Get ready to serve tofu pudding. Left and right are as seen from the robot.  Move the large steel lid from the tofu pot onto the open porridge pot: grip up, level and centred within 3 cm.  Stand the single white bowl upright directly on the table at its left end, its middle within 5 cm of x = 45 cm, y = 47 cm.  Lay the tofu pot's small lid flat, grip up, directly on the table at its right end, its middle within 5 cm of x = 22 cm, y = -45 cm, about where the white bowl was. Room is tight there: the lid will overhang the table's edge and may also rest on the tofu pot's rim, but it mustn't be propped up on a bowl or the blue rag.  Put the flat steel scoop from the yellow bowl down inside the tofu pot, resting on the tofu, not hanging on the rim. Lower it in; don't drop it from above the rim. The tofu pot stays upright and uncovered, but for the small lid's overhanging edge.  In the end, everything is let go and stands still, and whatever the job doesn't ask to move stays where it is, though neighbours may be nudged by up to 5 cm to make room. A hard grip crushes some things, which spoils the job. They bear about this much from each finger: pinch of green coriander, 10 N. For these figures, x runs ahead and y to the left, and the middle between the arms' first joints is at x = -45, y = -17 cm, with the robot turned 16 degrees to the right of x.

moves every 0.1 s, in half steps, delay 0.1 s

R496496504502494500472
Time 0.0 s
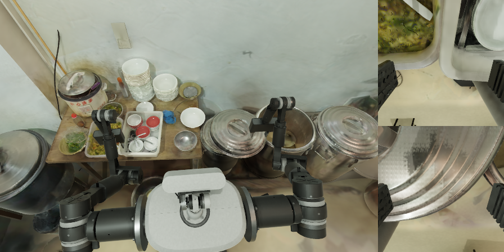C556 R597766406500600499600500505080e616760358 L384767391503600495600497508080e400762345

R487490507504488502472 L500504498
R475476516512474505487 L500504498
R466466524516462507500
R458458529519454509500e521474518
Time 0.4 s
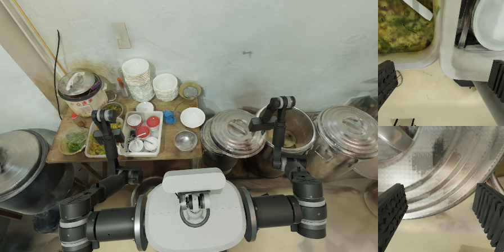C556 R593763409496600505598503522055e617759360 L384767391503600495600497508080e400762345

R453454533521450512500e525472518
R457452533523448510500
R453450533523448510500
R456456529519454509500
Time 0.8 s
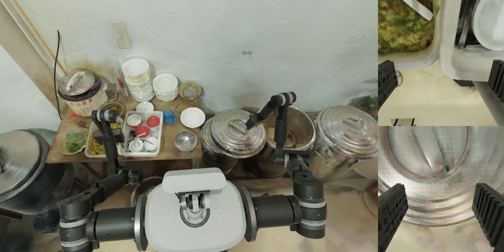C556 R583753416483597518582504557054e619754363 L384767391503600495600497508080e400762345

R462462525517458509500
R475474516512472505500e515482509
R483482509508484503500e518484507
R494492504504490500500
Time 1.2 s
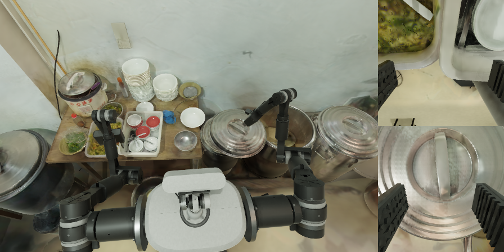C556 R577747420474594523568501574054e620751365 L384767391503600495600497508080e400762345

hold
hold
R496498500
R496498500
hold
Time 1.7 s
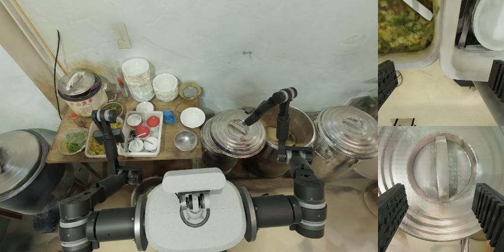C556 R577747420474594523566500575054e621751365 L384767391503600495600497508080e400762345

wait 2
R496510504
R493522508
R487548513500496500500
R481570519
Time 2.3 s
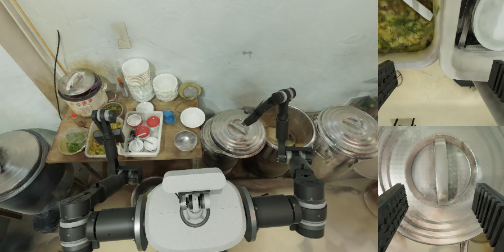C556 R576751423474594524565499576054e621752363 L384767391503600495600497508080e400762345

R481580519498494500500
R479580518498494500500e506526474
R485558513
R494538506498496500500
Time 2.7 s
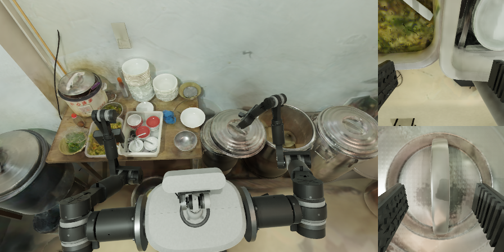C556 R571766427473594522562500578054e621757359 L384767391503600495600497508080e400762345

R498516504
R500506500
hold
hold
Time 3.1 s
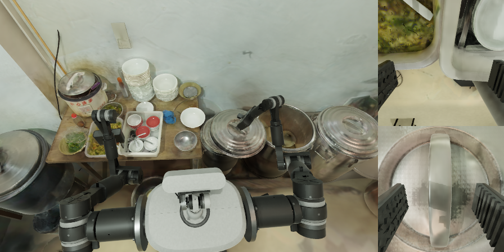C556 R571768427472594521562500579054e622759357 L384767391503600495600497508080e400762345

R498516500500502500500
R498532500
R498540496498502498500
R498540496
R498524498498500500460
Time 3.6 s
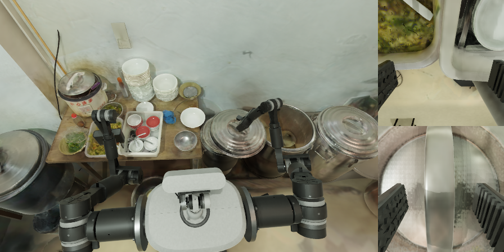C556 R571774428473594522563500578054e622761355 L384767391503600495600497508080e400762345

R500508498498500500460
R500500500500500500462
R500500500500500500477
R500500498500500500477
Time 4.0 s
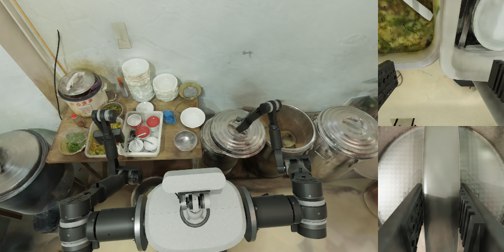C556 R571776427473594521563500578024e622762354 L384767391503600495600497508080e400762345

R498500500500500500477
R500488500
R500474500
R512446503
R524424506
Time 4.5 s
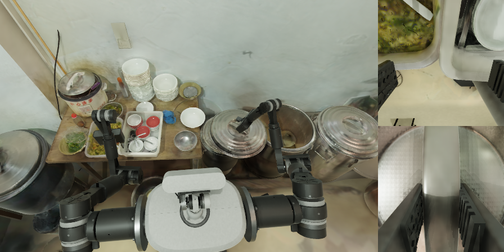C556 R571772426474595519562501578024e624759356 L384767391503600495600497508080e400762345

R567440517e549460520
R607466524e576466500
R633488524
R633494522
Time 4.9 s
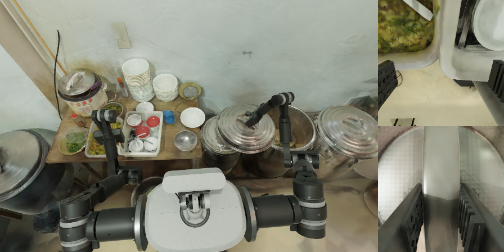C556 R589763430473594520562501579024e633753358 L384767391503600495600497508080e400762345

R633500520
R633500520
R631500520
R631498520
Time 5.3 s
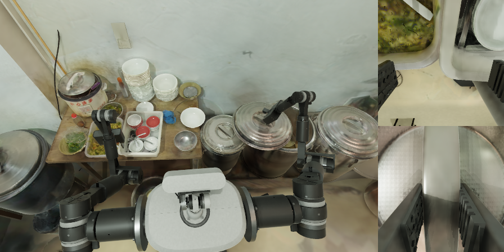C556 R616764434473594520562501579024e647747354 L384767391503600495600497508080e400762345

R631498520
R631498520
R621502519
R611504518
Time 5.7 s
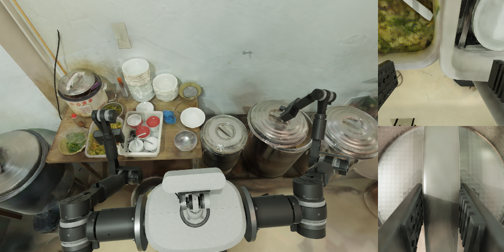C556 R641764438473594520562501579024e657742351 L384767391503600495600497508080e400762345

R569530511
R532554504
R508556499
R502542498
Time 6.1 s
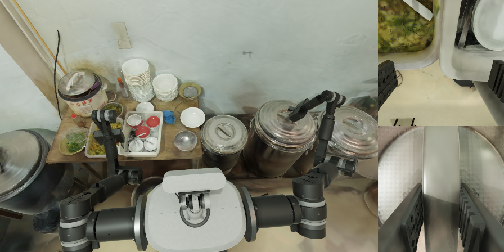C556 R652773440474594520563501578024e661740349 L384767391503600495600497508080e400762345

R500530498
R500524498
R500512500
R500504500
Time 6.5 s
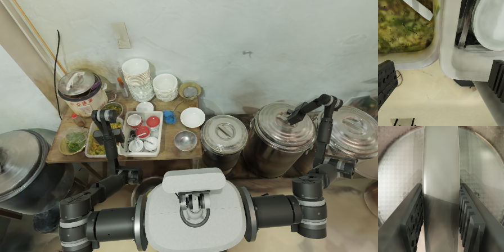C556 R652776440474594521563500578024e660742348 L384767391503600495600497508080e400762345

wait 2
R498502500500500500527 L506490504
R498500500500500500527 L513480509
R500500500500500500520 L532456522
L548436532
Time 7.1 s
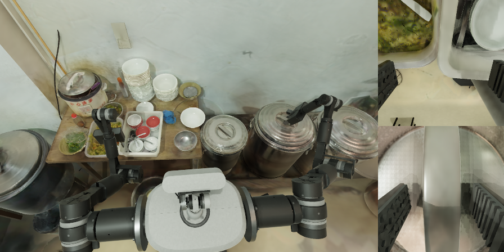C556 R651776440474594521563500578050e660742348 L387764393503600494600497509080e403758348

R500488500 L575428546504494494500
R500476500 L594432553507488490500
R494446500 L612454556509482485468
R490420499502500502500 L622472555512478479468
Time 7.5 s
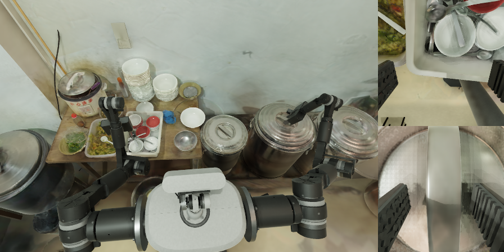C556 R650772440473594520563501578050e660741349 L405751404509600500598491518065e414749355

R454416497508502507530 L627490551512476477483e561486492
R419424490509504509530 L627500549512474475500e521510488
R391452484511502511515 L619506549512472477500
R379474483513502513500 L617508549512472479500
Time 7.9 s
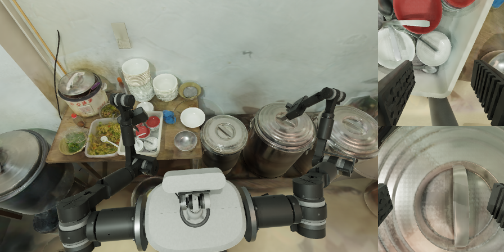C556 R636756438469591527565500576081e657742351 L430749416526596513588471537049e424747354

R375486481513502513500 L619512547512474479500e495528484
R375486479513504513500 L617516545510474479500e491530481
R373484479513504513500 L607534542507480482500
R373484479513502513500 L603548542507484486500
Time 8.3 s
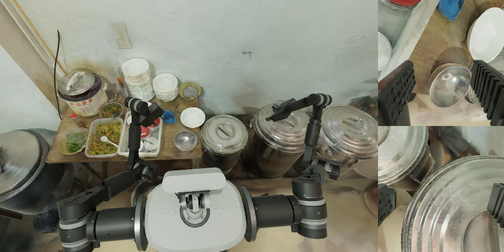C556 R610752434462585536568499574081e646753351 L455752426537589527574454549049e424752350

R373482481511502515500 L594564535505488490500e495528480
R373482481511502515500e421544504 L584574530502494496500e489524485
R373480479513502513500 L566578525
R371480478513502515500 L557576520
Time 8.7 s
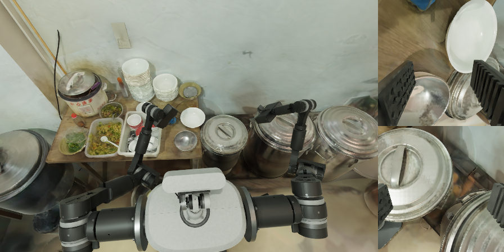C556 R585748430455577545570500571081e639758351 L473765434540586532568449552049e424756347

R387484480511502513500 L539556513e476506504
R403486483509502511500 L526534506e461502513
R461504483506502496500 L502518506
R493512483502504494500e641328490 L498506502
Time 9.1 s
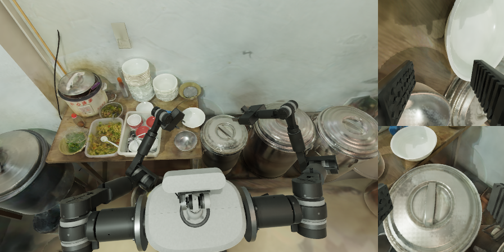C556 R561744428447568551571503571081e653746349 L479775435540586531568450553049e421758347

R513508493501502492500e548428496 Le473498510
R504498500e504492500 Le473498510
L494500504
hold
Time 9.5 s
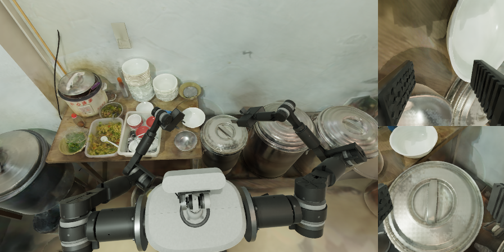C556 R563744426449569551571500570081e666730349 L479775436539587531568450553049e418758348

hold
hold
hold
hold
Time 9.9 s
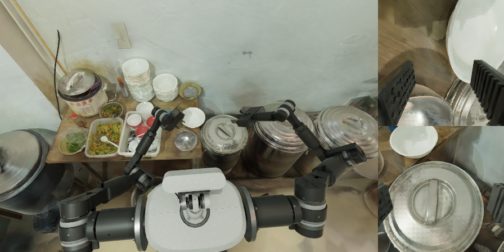C556 R563744426449569551571500570081e666730349 L480775435540586531568450553049e418757348

hold
L499508510
L503512520500502500500
L507526535500504500500e464476529
L511538547500506500500e457468537
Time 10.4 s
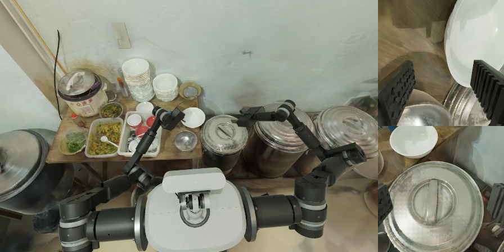C556 R563744426449569551571500570081e666730349 L482777439542586530568448552049e417756350

L505550540
L514552529
L517542515e485486515
L514530507e475484518
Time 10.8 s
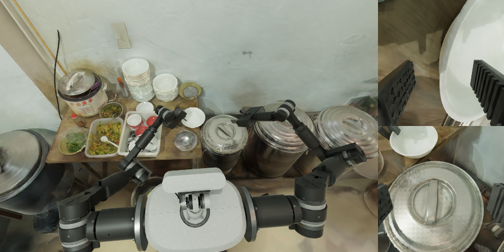C556 R563744426449569551571500570081e666730349 L486787445542586529569449551049e412752354

L499516508
L498506502
hold
hold
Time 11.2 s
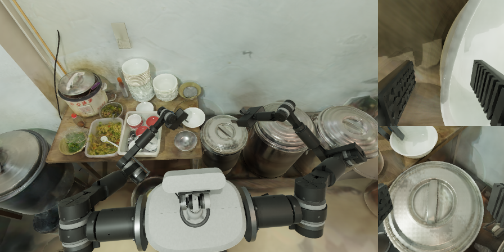C556 R563744426449569551571500570081e666730349 L485789447541586530570450551049e410750356

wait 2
L500500500500500500460
L500500500500500500460
L500500500500500500467
L500500500498500500486
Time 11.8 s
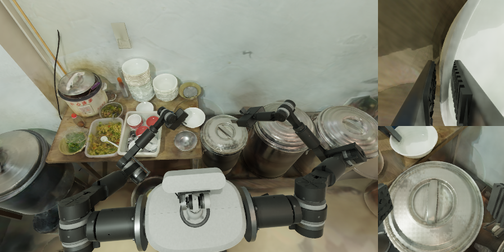C556 R563744426449569551571500570081e666730349 L485789447541586530570450551010e410750356

L500500500500500500491
L500500502500500500491
L500502500500500500491
L500486500
L500474500
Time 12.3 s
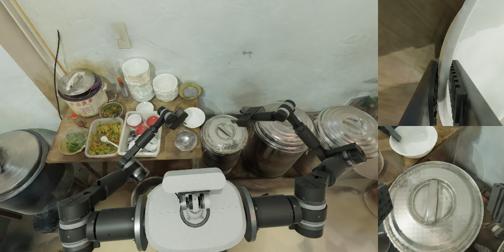C556 R563744426449569551571500570081e666730349 L485789446541586529570450551010e410749357

L496440502
L494412502e472456532
L474390502502496498491e455450537
L446382504502494502491
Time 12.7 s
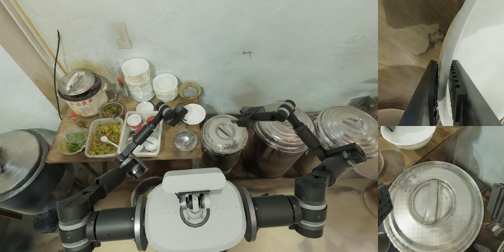C556 R563744426449569551571500570081e666730349 L484773445541587529569450552010e406744360

L428388501502490500491
L418396496502488500491
L395430488502486500491
L381454485502484500491
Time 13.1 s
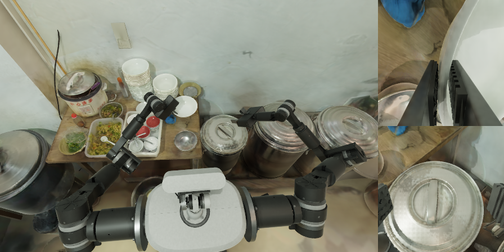C556 R563744426449569551571500570081e666730349 L466752444538586533565450557010e396740363

L369482480500482500491
L369496478500480500491
L367502476500480500491
L368502474502480500491
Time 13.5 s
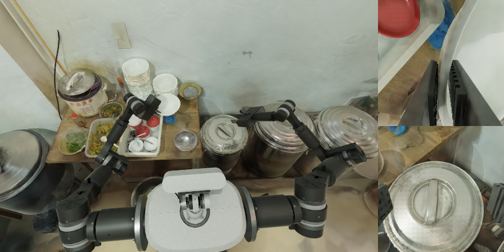C556 R563744426449569551571500570081e666730349 L440749439533586538557450565010e381744359

L366504474502480500491e443536460
L368504474500482500491e453534458
L372502474500482498491
L370502474500480500491
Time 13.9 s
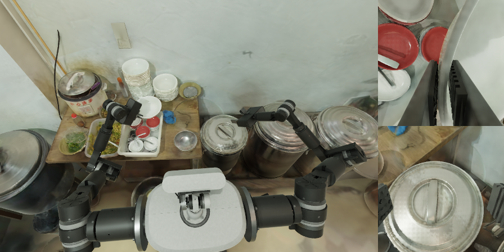C556 R563744426449569551571500570081e666730349 L413749434528586543547449572010e369750351

L366504474500480500491
L368502474500480500491e459518461
L366502474500480502491e468516466
L372500474500480500491
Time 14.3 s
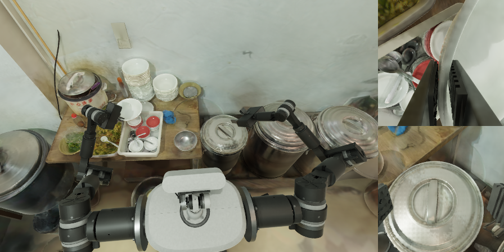C556 R563744426449569551571500570081e666730349 L386749428522586546537449578010e358753342

L370500472500480500491
L368500472500480500491
L368502474500480500491e472504472
L366500474500480500491e480504476
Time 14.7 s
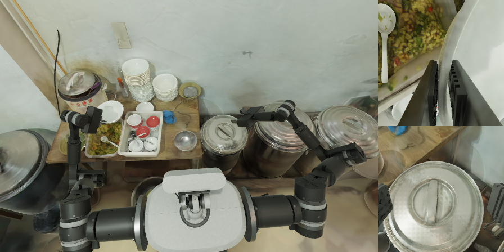C556 R563744426449569551571500570081e666730349 L359749423515586549526449582010e349754335

L372500474500480498491
L370500472500480500491
L368500470500480500491
L368500472500480500491e475488484
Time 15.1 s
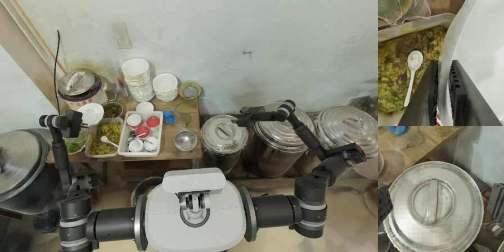C556 R563744426449569551571500570081e666730349 L332749417509586550514449585010e343753330

L366500474500480500491e479484492
L371498478500482500491
L368502492500482500491
L367506508500482500491
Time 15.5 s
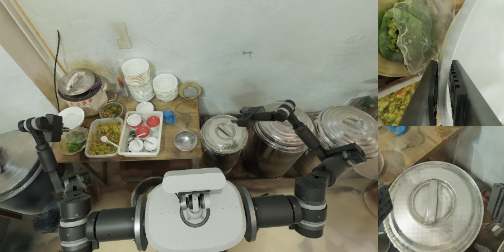C556 R563744426449569551571500570081e666730349 L305751413502586550503450586010e336749327

L374510529500486500491
L378512545500488500491e472436528
L390524548500488500491e480436533
L406532551500490498491
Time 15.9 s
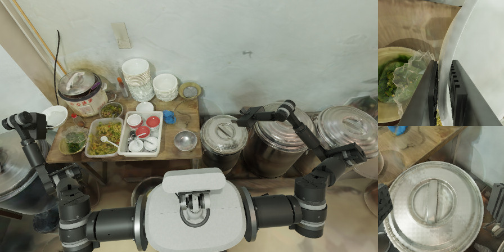C556 R563744426449569551571500570081e666730349 L280755422497586551494449586010e330739329

L442558532
L473576512
L494590504
L500598498
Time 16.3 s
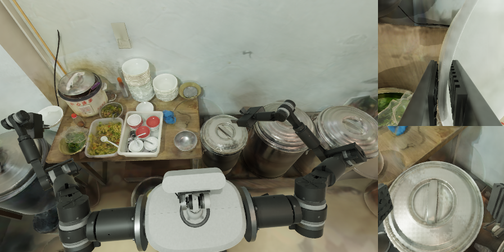C556 R563744426449569551571500570081e666730349 L271768427495586551493449586010e329736330

L502588498
L502578498
L502556498
L504538498e514516503
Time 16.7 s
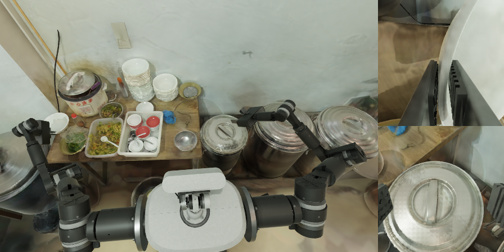C556 R563744426449569551571500570081e666730349 L271784426496586550493450586010e331741329

L502528498e514512505
L504524502
L502514502
L500506500
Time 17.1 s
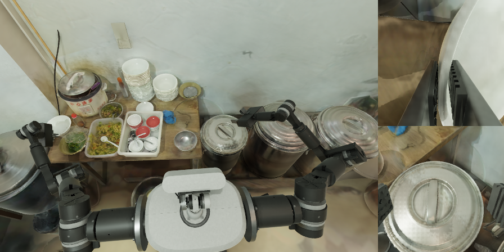C556 R563744426449569551571500570081e666730349 L271789426496586550492450586010e333743329

hold
hold
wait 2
R498512500498500500470 L500500500500500500531
R494524502496500498470 L500500500500500500531
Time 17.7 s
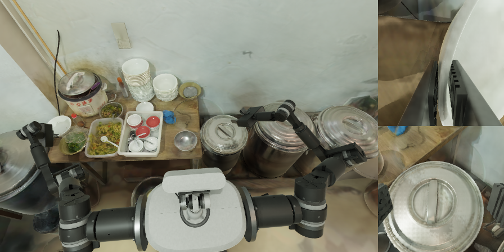C556 R563745427449570551571500570066e665731349 L271789426496586550493450586020e333743329

R484550505491502491485 L500500500500500500520
R475572506485504487500
R464592505481504485500e443524536 L500490494
R459606507479504482500e433528539 L501480490
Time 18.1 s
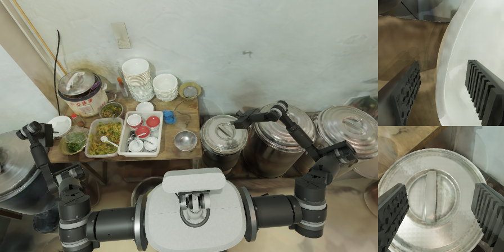C556 R559760428458579545573500568053e658735353 L271788426496586550493449586040e333743329

R461596507481502485500 L502458476
R464584505483502487500 L503438466
R474556504489502491500 L499414466
R480532501494502496500 L498396470
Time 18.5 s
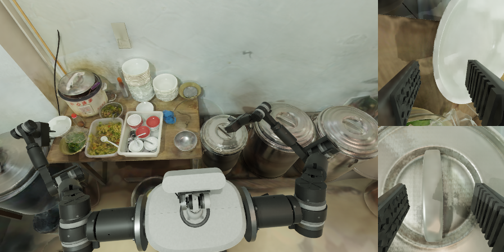C556 R553777430467587536575501566052e647739359 L273776420497587550493450586040e332743327

R492514499 L497398480
R498504500 L497410488
L498438494
L498460498e501486514
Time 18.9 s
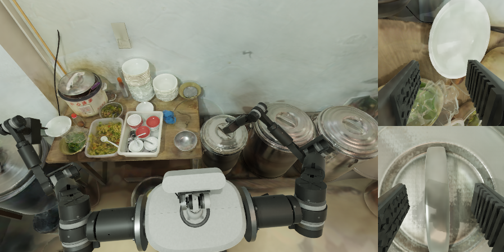C556 R553779430468588536575500566052e645740360 L272759416496586550493449586040e329739327

Re506490504 L498482500e505494512
Re506490504 L500492502
hold
hold
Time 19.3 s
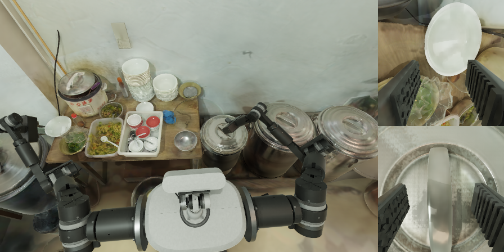C556 R552779430468588536575500566052e645740360 L272757416496586550493450586040e329737329

hold
R500510500
R500516500498498500500
R500530498498496500500
R498540500500496500500
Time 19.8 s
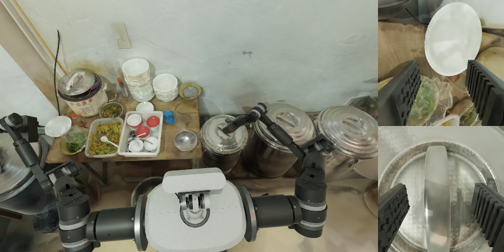C556 R552781430467588535574501567052e645740359 L272757416496586550493450586040e329738329

R500536498
R500526498498498500500
R500514500498498500460
R500506500500500500460
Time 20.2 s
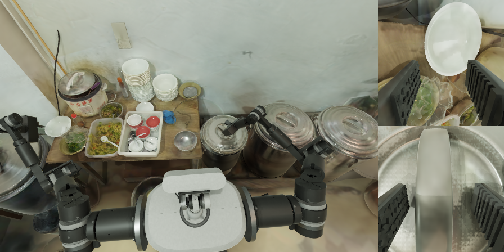C556 R553787431468588534574501568037e645742358 L272757416496586550493450586040e329738329

R500500500500500500464
R502500498500500498476
R502500500500500498476
R500500500500498500476
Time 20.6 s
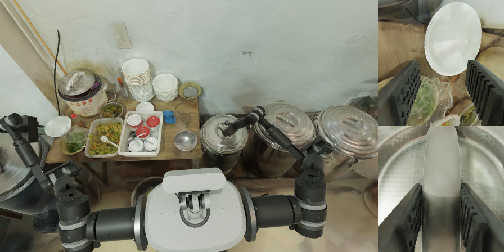C556 R552787430467588534573501568026e645742358 L272757416496586550493450586040e329738329

R500486500
R500472500
R474466526
R450464550
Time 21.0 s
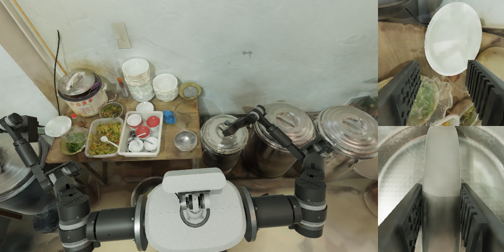C556 R552785431469589533573501568026e641741361 L272757416496586550493450586040e329738329

R423474567
R410488574
R401494571
R397494567
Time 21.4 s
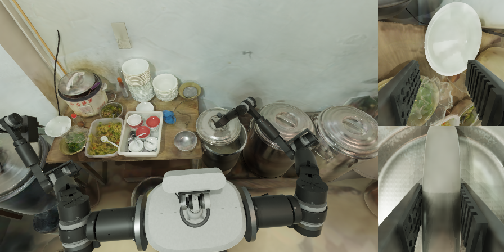C556 R536782446469589533573500568026e624739370 L272757416496586550493450586040e329738329

R393496560
R390496556e376482527
R402500545e388484518
R413504536
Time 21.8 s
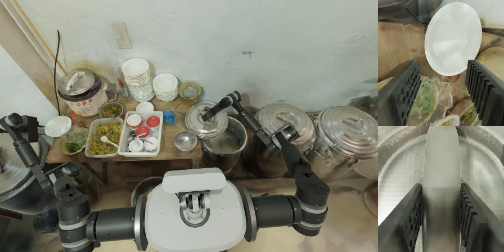C556 R517783459469589533573500568026e603736376 L272757416496586550493450586040e329738329

R451520518
R480530503
R496530500
R498524500
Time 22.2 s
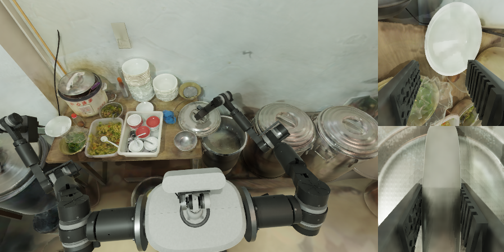C556 R510788461468589534573501568026e594735376 L272757416496586550493450586040e329738329

R500512500
hold
hold
hold
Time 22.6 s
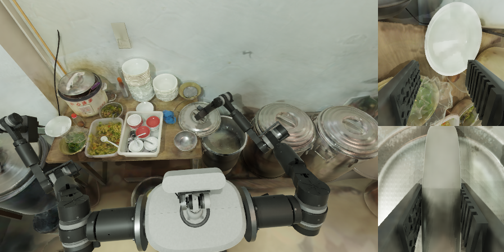C556 R510788462467588534573501568026e593736376 L272757416496586550493450586040e329738329

R500500498500500500525
R500502498500502500525
R500502500500500500518
hold
hold
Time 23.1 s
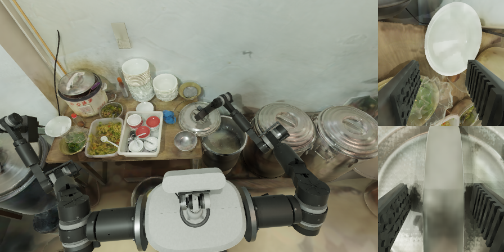C556 R510788462467588534573501568050e593736376 L272757416496586550493450586040e329738329

hold
R500486500
R500472500
R500438504
R498410506
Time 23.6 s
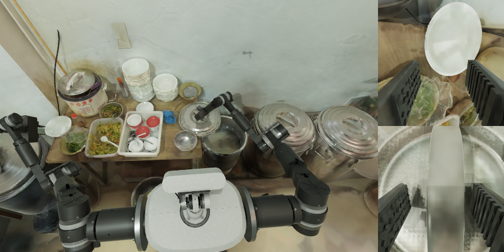C556 R510784461468589533573501569050e593733377 L272757416496586550493450586040e329738329

R496386522504508502500
R499374536506516502500
R499400566514532505500
R497432592519546509500e455472507
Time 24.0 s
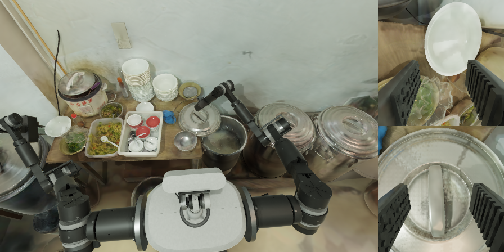C556 R511760470471586542582499557050e590724381 L272757416496586550493450586040e329738329

R498468582517544509500e450486500
R493486568513540509500
R495496546508526505500
R492494527506514504500
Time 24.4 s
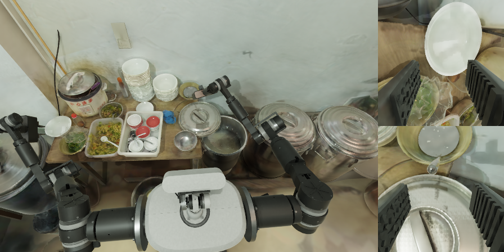C556 R511758484482580557595499532050e583720381 L272757416496586550493450586040e329738329

R497498512502506502500
hold
hold
hold
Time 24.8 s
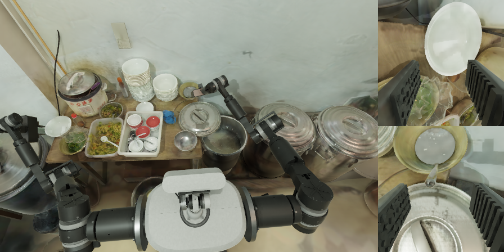C556 R511757486482579559596500529050e580718381 L272757416496586550493450586040e329738329

hold
R494506504500500500495
R489514507498498500495
R481528515
R476538522496498498500
R476544524
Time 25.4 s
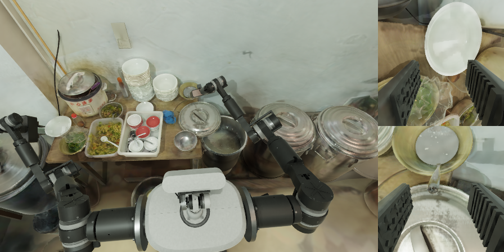C556 R508763489482580557595499530047e575715381 L272757416496586550493450586040e329738329

R478542524
R487532517
R491520511
R494508506
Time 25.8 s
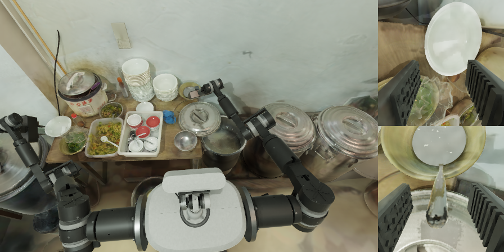C556 R505770494482580557595499530046e566709380 L272757416496586550493450586040e329738329

R496500500
hold
hold
hold
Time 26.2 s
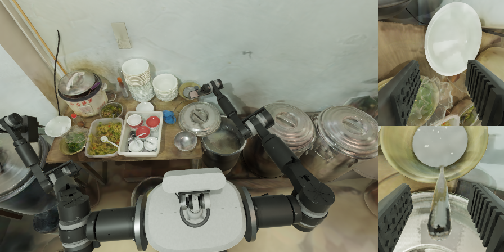C556 R505770494482581557595500530046e564706380 L272757416496586550493450586040e329738329

hold
R500500500498498500460
R500500500498500500460
R498498498500500502470e502504500
R498500498500498500489e506510500
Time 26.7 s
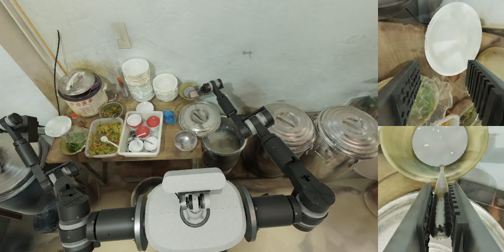C556 R503769494481581556595501531012e564705380 L272757416496586550493450586040e329738329

R504502502500500498489
R496502498498502502489
R500486498
R502472496
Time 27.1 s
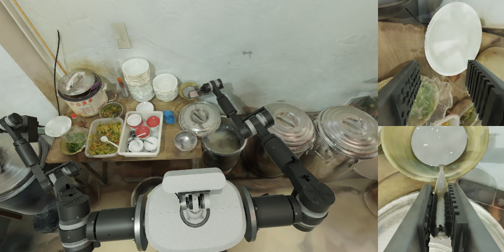C556 R504770493482581555595501531012e565706380 L272757416496586550493450586040e329738329

R504440494e529514508
R509414491
R527412460500510500490
R545420429500522500490
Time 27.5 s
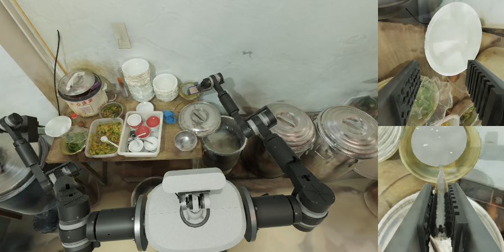C556 R505753488483582555596502527012e571710381 L272757416496586550493450586040e329738329

R563462408500528498490
R572494397498534500490
R574506391496536500490
R572504393496536500490
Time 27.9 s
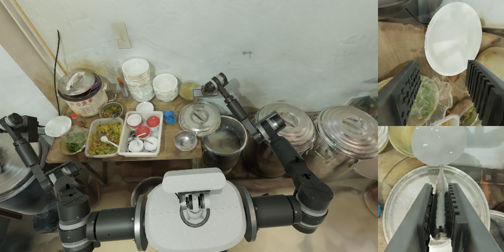C556 R519749466497583555600502503012e585721381 L272757416496586550493450586040e329738329

R568502393496536500490
R568500393496536500490
R568500393498536502490
R568500393498536502490
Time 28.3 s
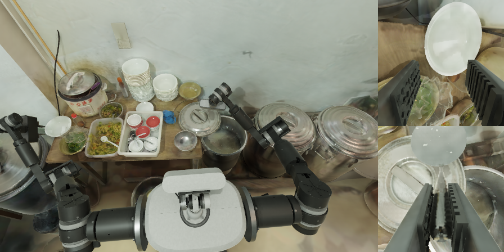C556 R533749442511586551597502476012e593730378 L272757416496586550493450586040e329738329

R568508393496536502490e512548479
R564512392496536502490e508550477
R551546411496530502490
R541576435498522502490
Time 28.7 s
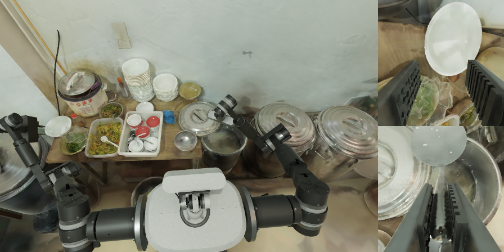C556 R545753420522587544588502453012e597740373 L272757416496586550493450586040e329738329

R529600466498514500490
R517610489498506500490
R510616499
R510616503
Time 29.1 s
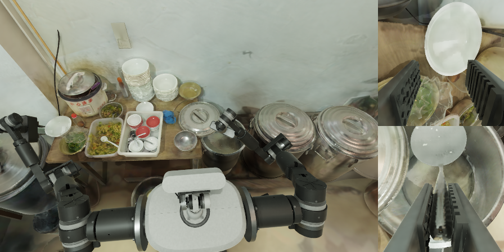C556 R548775415524588542586502449012e602753365 L272757416496586550493450586040e329738329

R510614503
R510614503
R510596501
R510576501
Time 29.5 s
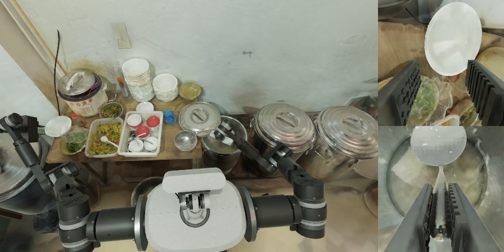C556 R549798416524588541586501448012e606762356 L272757416496586550493450586040e329738329

R506552502
R506536502
R506528504e506502496
R506524504
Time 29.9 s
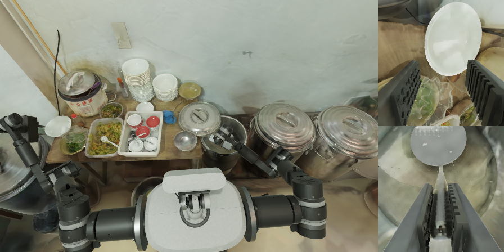C556 R549807415524588541585501448012e607765353 L272757416496586550493450586040e329738329

R506512506
R504502506
R504496506
R504496506
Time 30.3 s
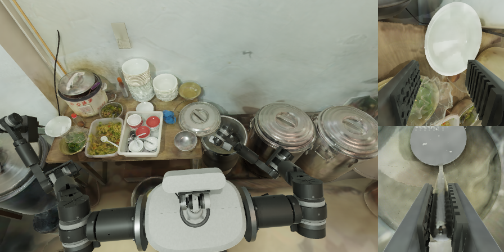C556 R549809416524588541586501448012e608765353 L272757416496586550493450586040e329738329

R504496506
R502498504
hold
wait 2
R500500500500500500529
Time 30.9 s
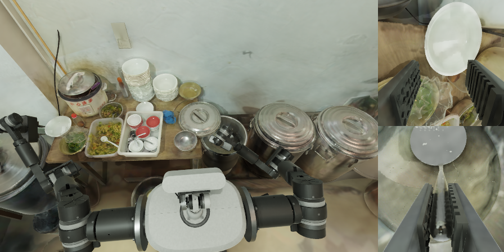C556 R549809416525588542585501448012e608765353 L272757416496586550493450586040e329738329

R500500500500500500529
R502500500500500500519
hold
hold
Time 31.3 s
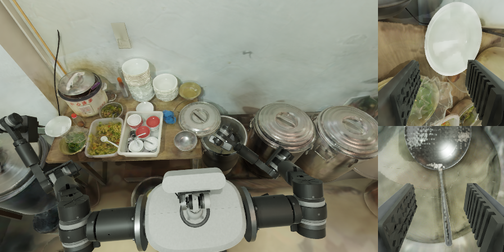C556 R549809416525588542585501448040e608765353 L272757416496586550493450586040e329738329

hold
R500486500
R500474498
R500440498
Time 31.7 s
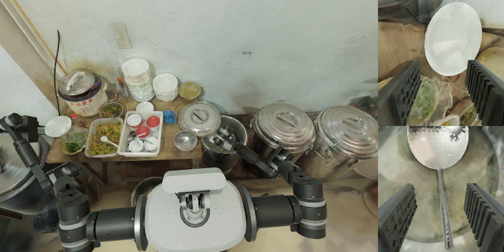C556 R550807415525588541585500447040e608764354 L272757416496586550493450586040e329738329

R500414496
R500388500
R500372498
R500378502
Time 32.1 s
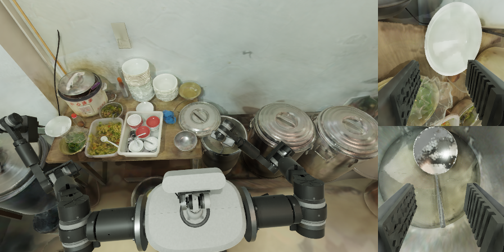C556 R551786414526588540585499447040e607758360 L272757416496586550493450586040e329738329

R498394502
R500426502
R498452502
R500478500
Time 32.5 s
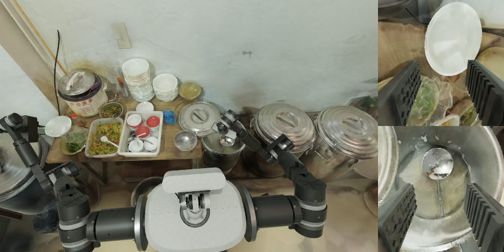C556 R551770414526588541585500447040e604750367 L272757416496586550493450586040e329738329

R500494502e505488508
Re506490506
hold
hold
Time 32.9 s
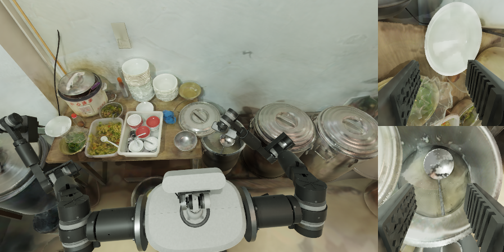C556 R551769414525588541585501448040e604749368 L272757416496586550493450586040e329738329

hold
hold
hold
hold
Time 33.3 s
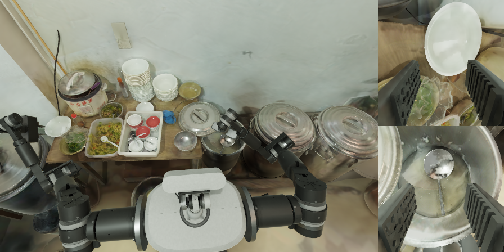C556 R551769414525588541585501448040e604749368 L272757416496586550493450586040e329738329

hold
hold
hold
hold
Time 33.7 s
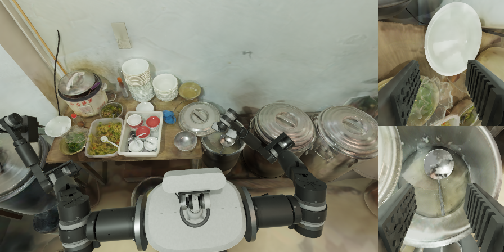C556 R551769414525588541585501448040e604749368 L272757416496586550493450586040e329738329

hold
hold
hold
hold
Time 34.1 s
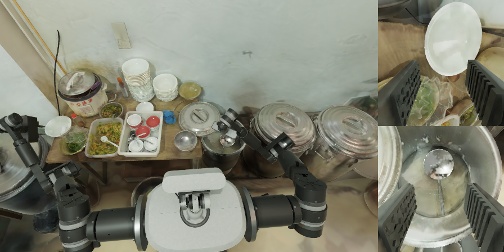C556 R551769414525588541585501448040e604749368 L272757416496586550493450586040e329738329

done
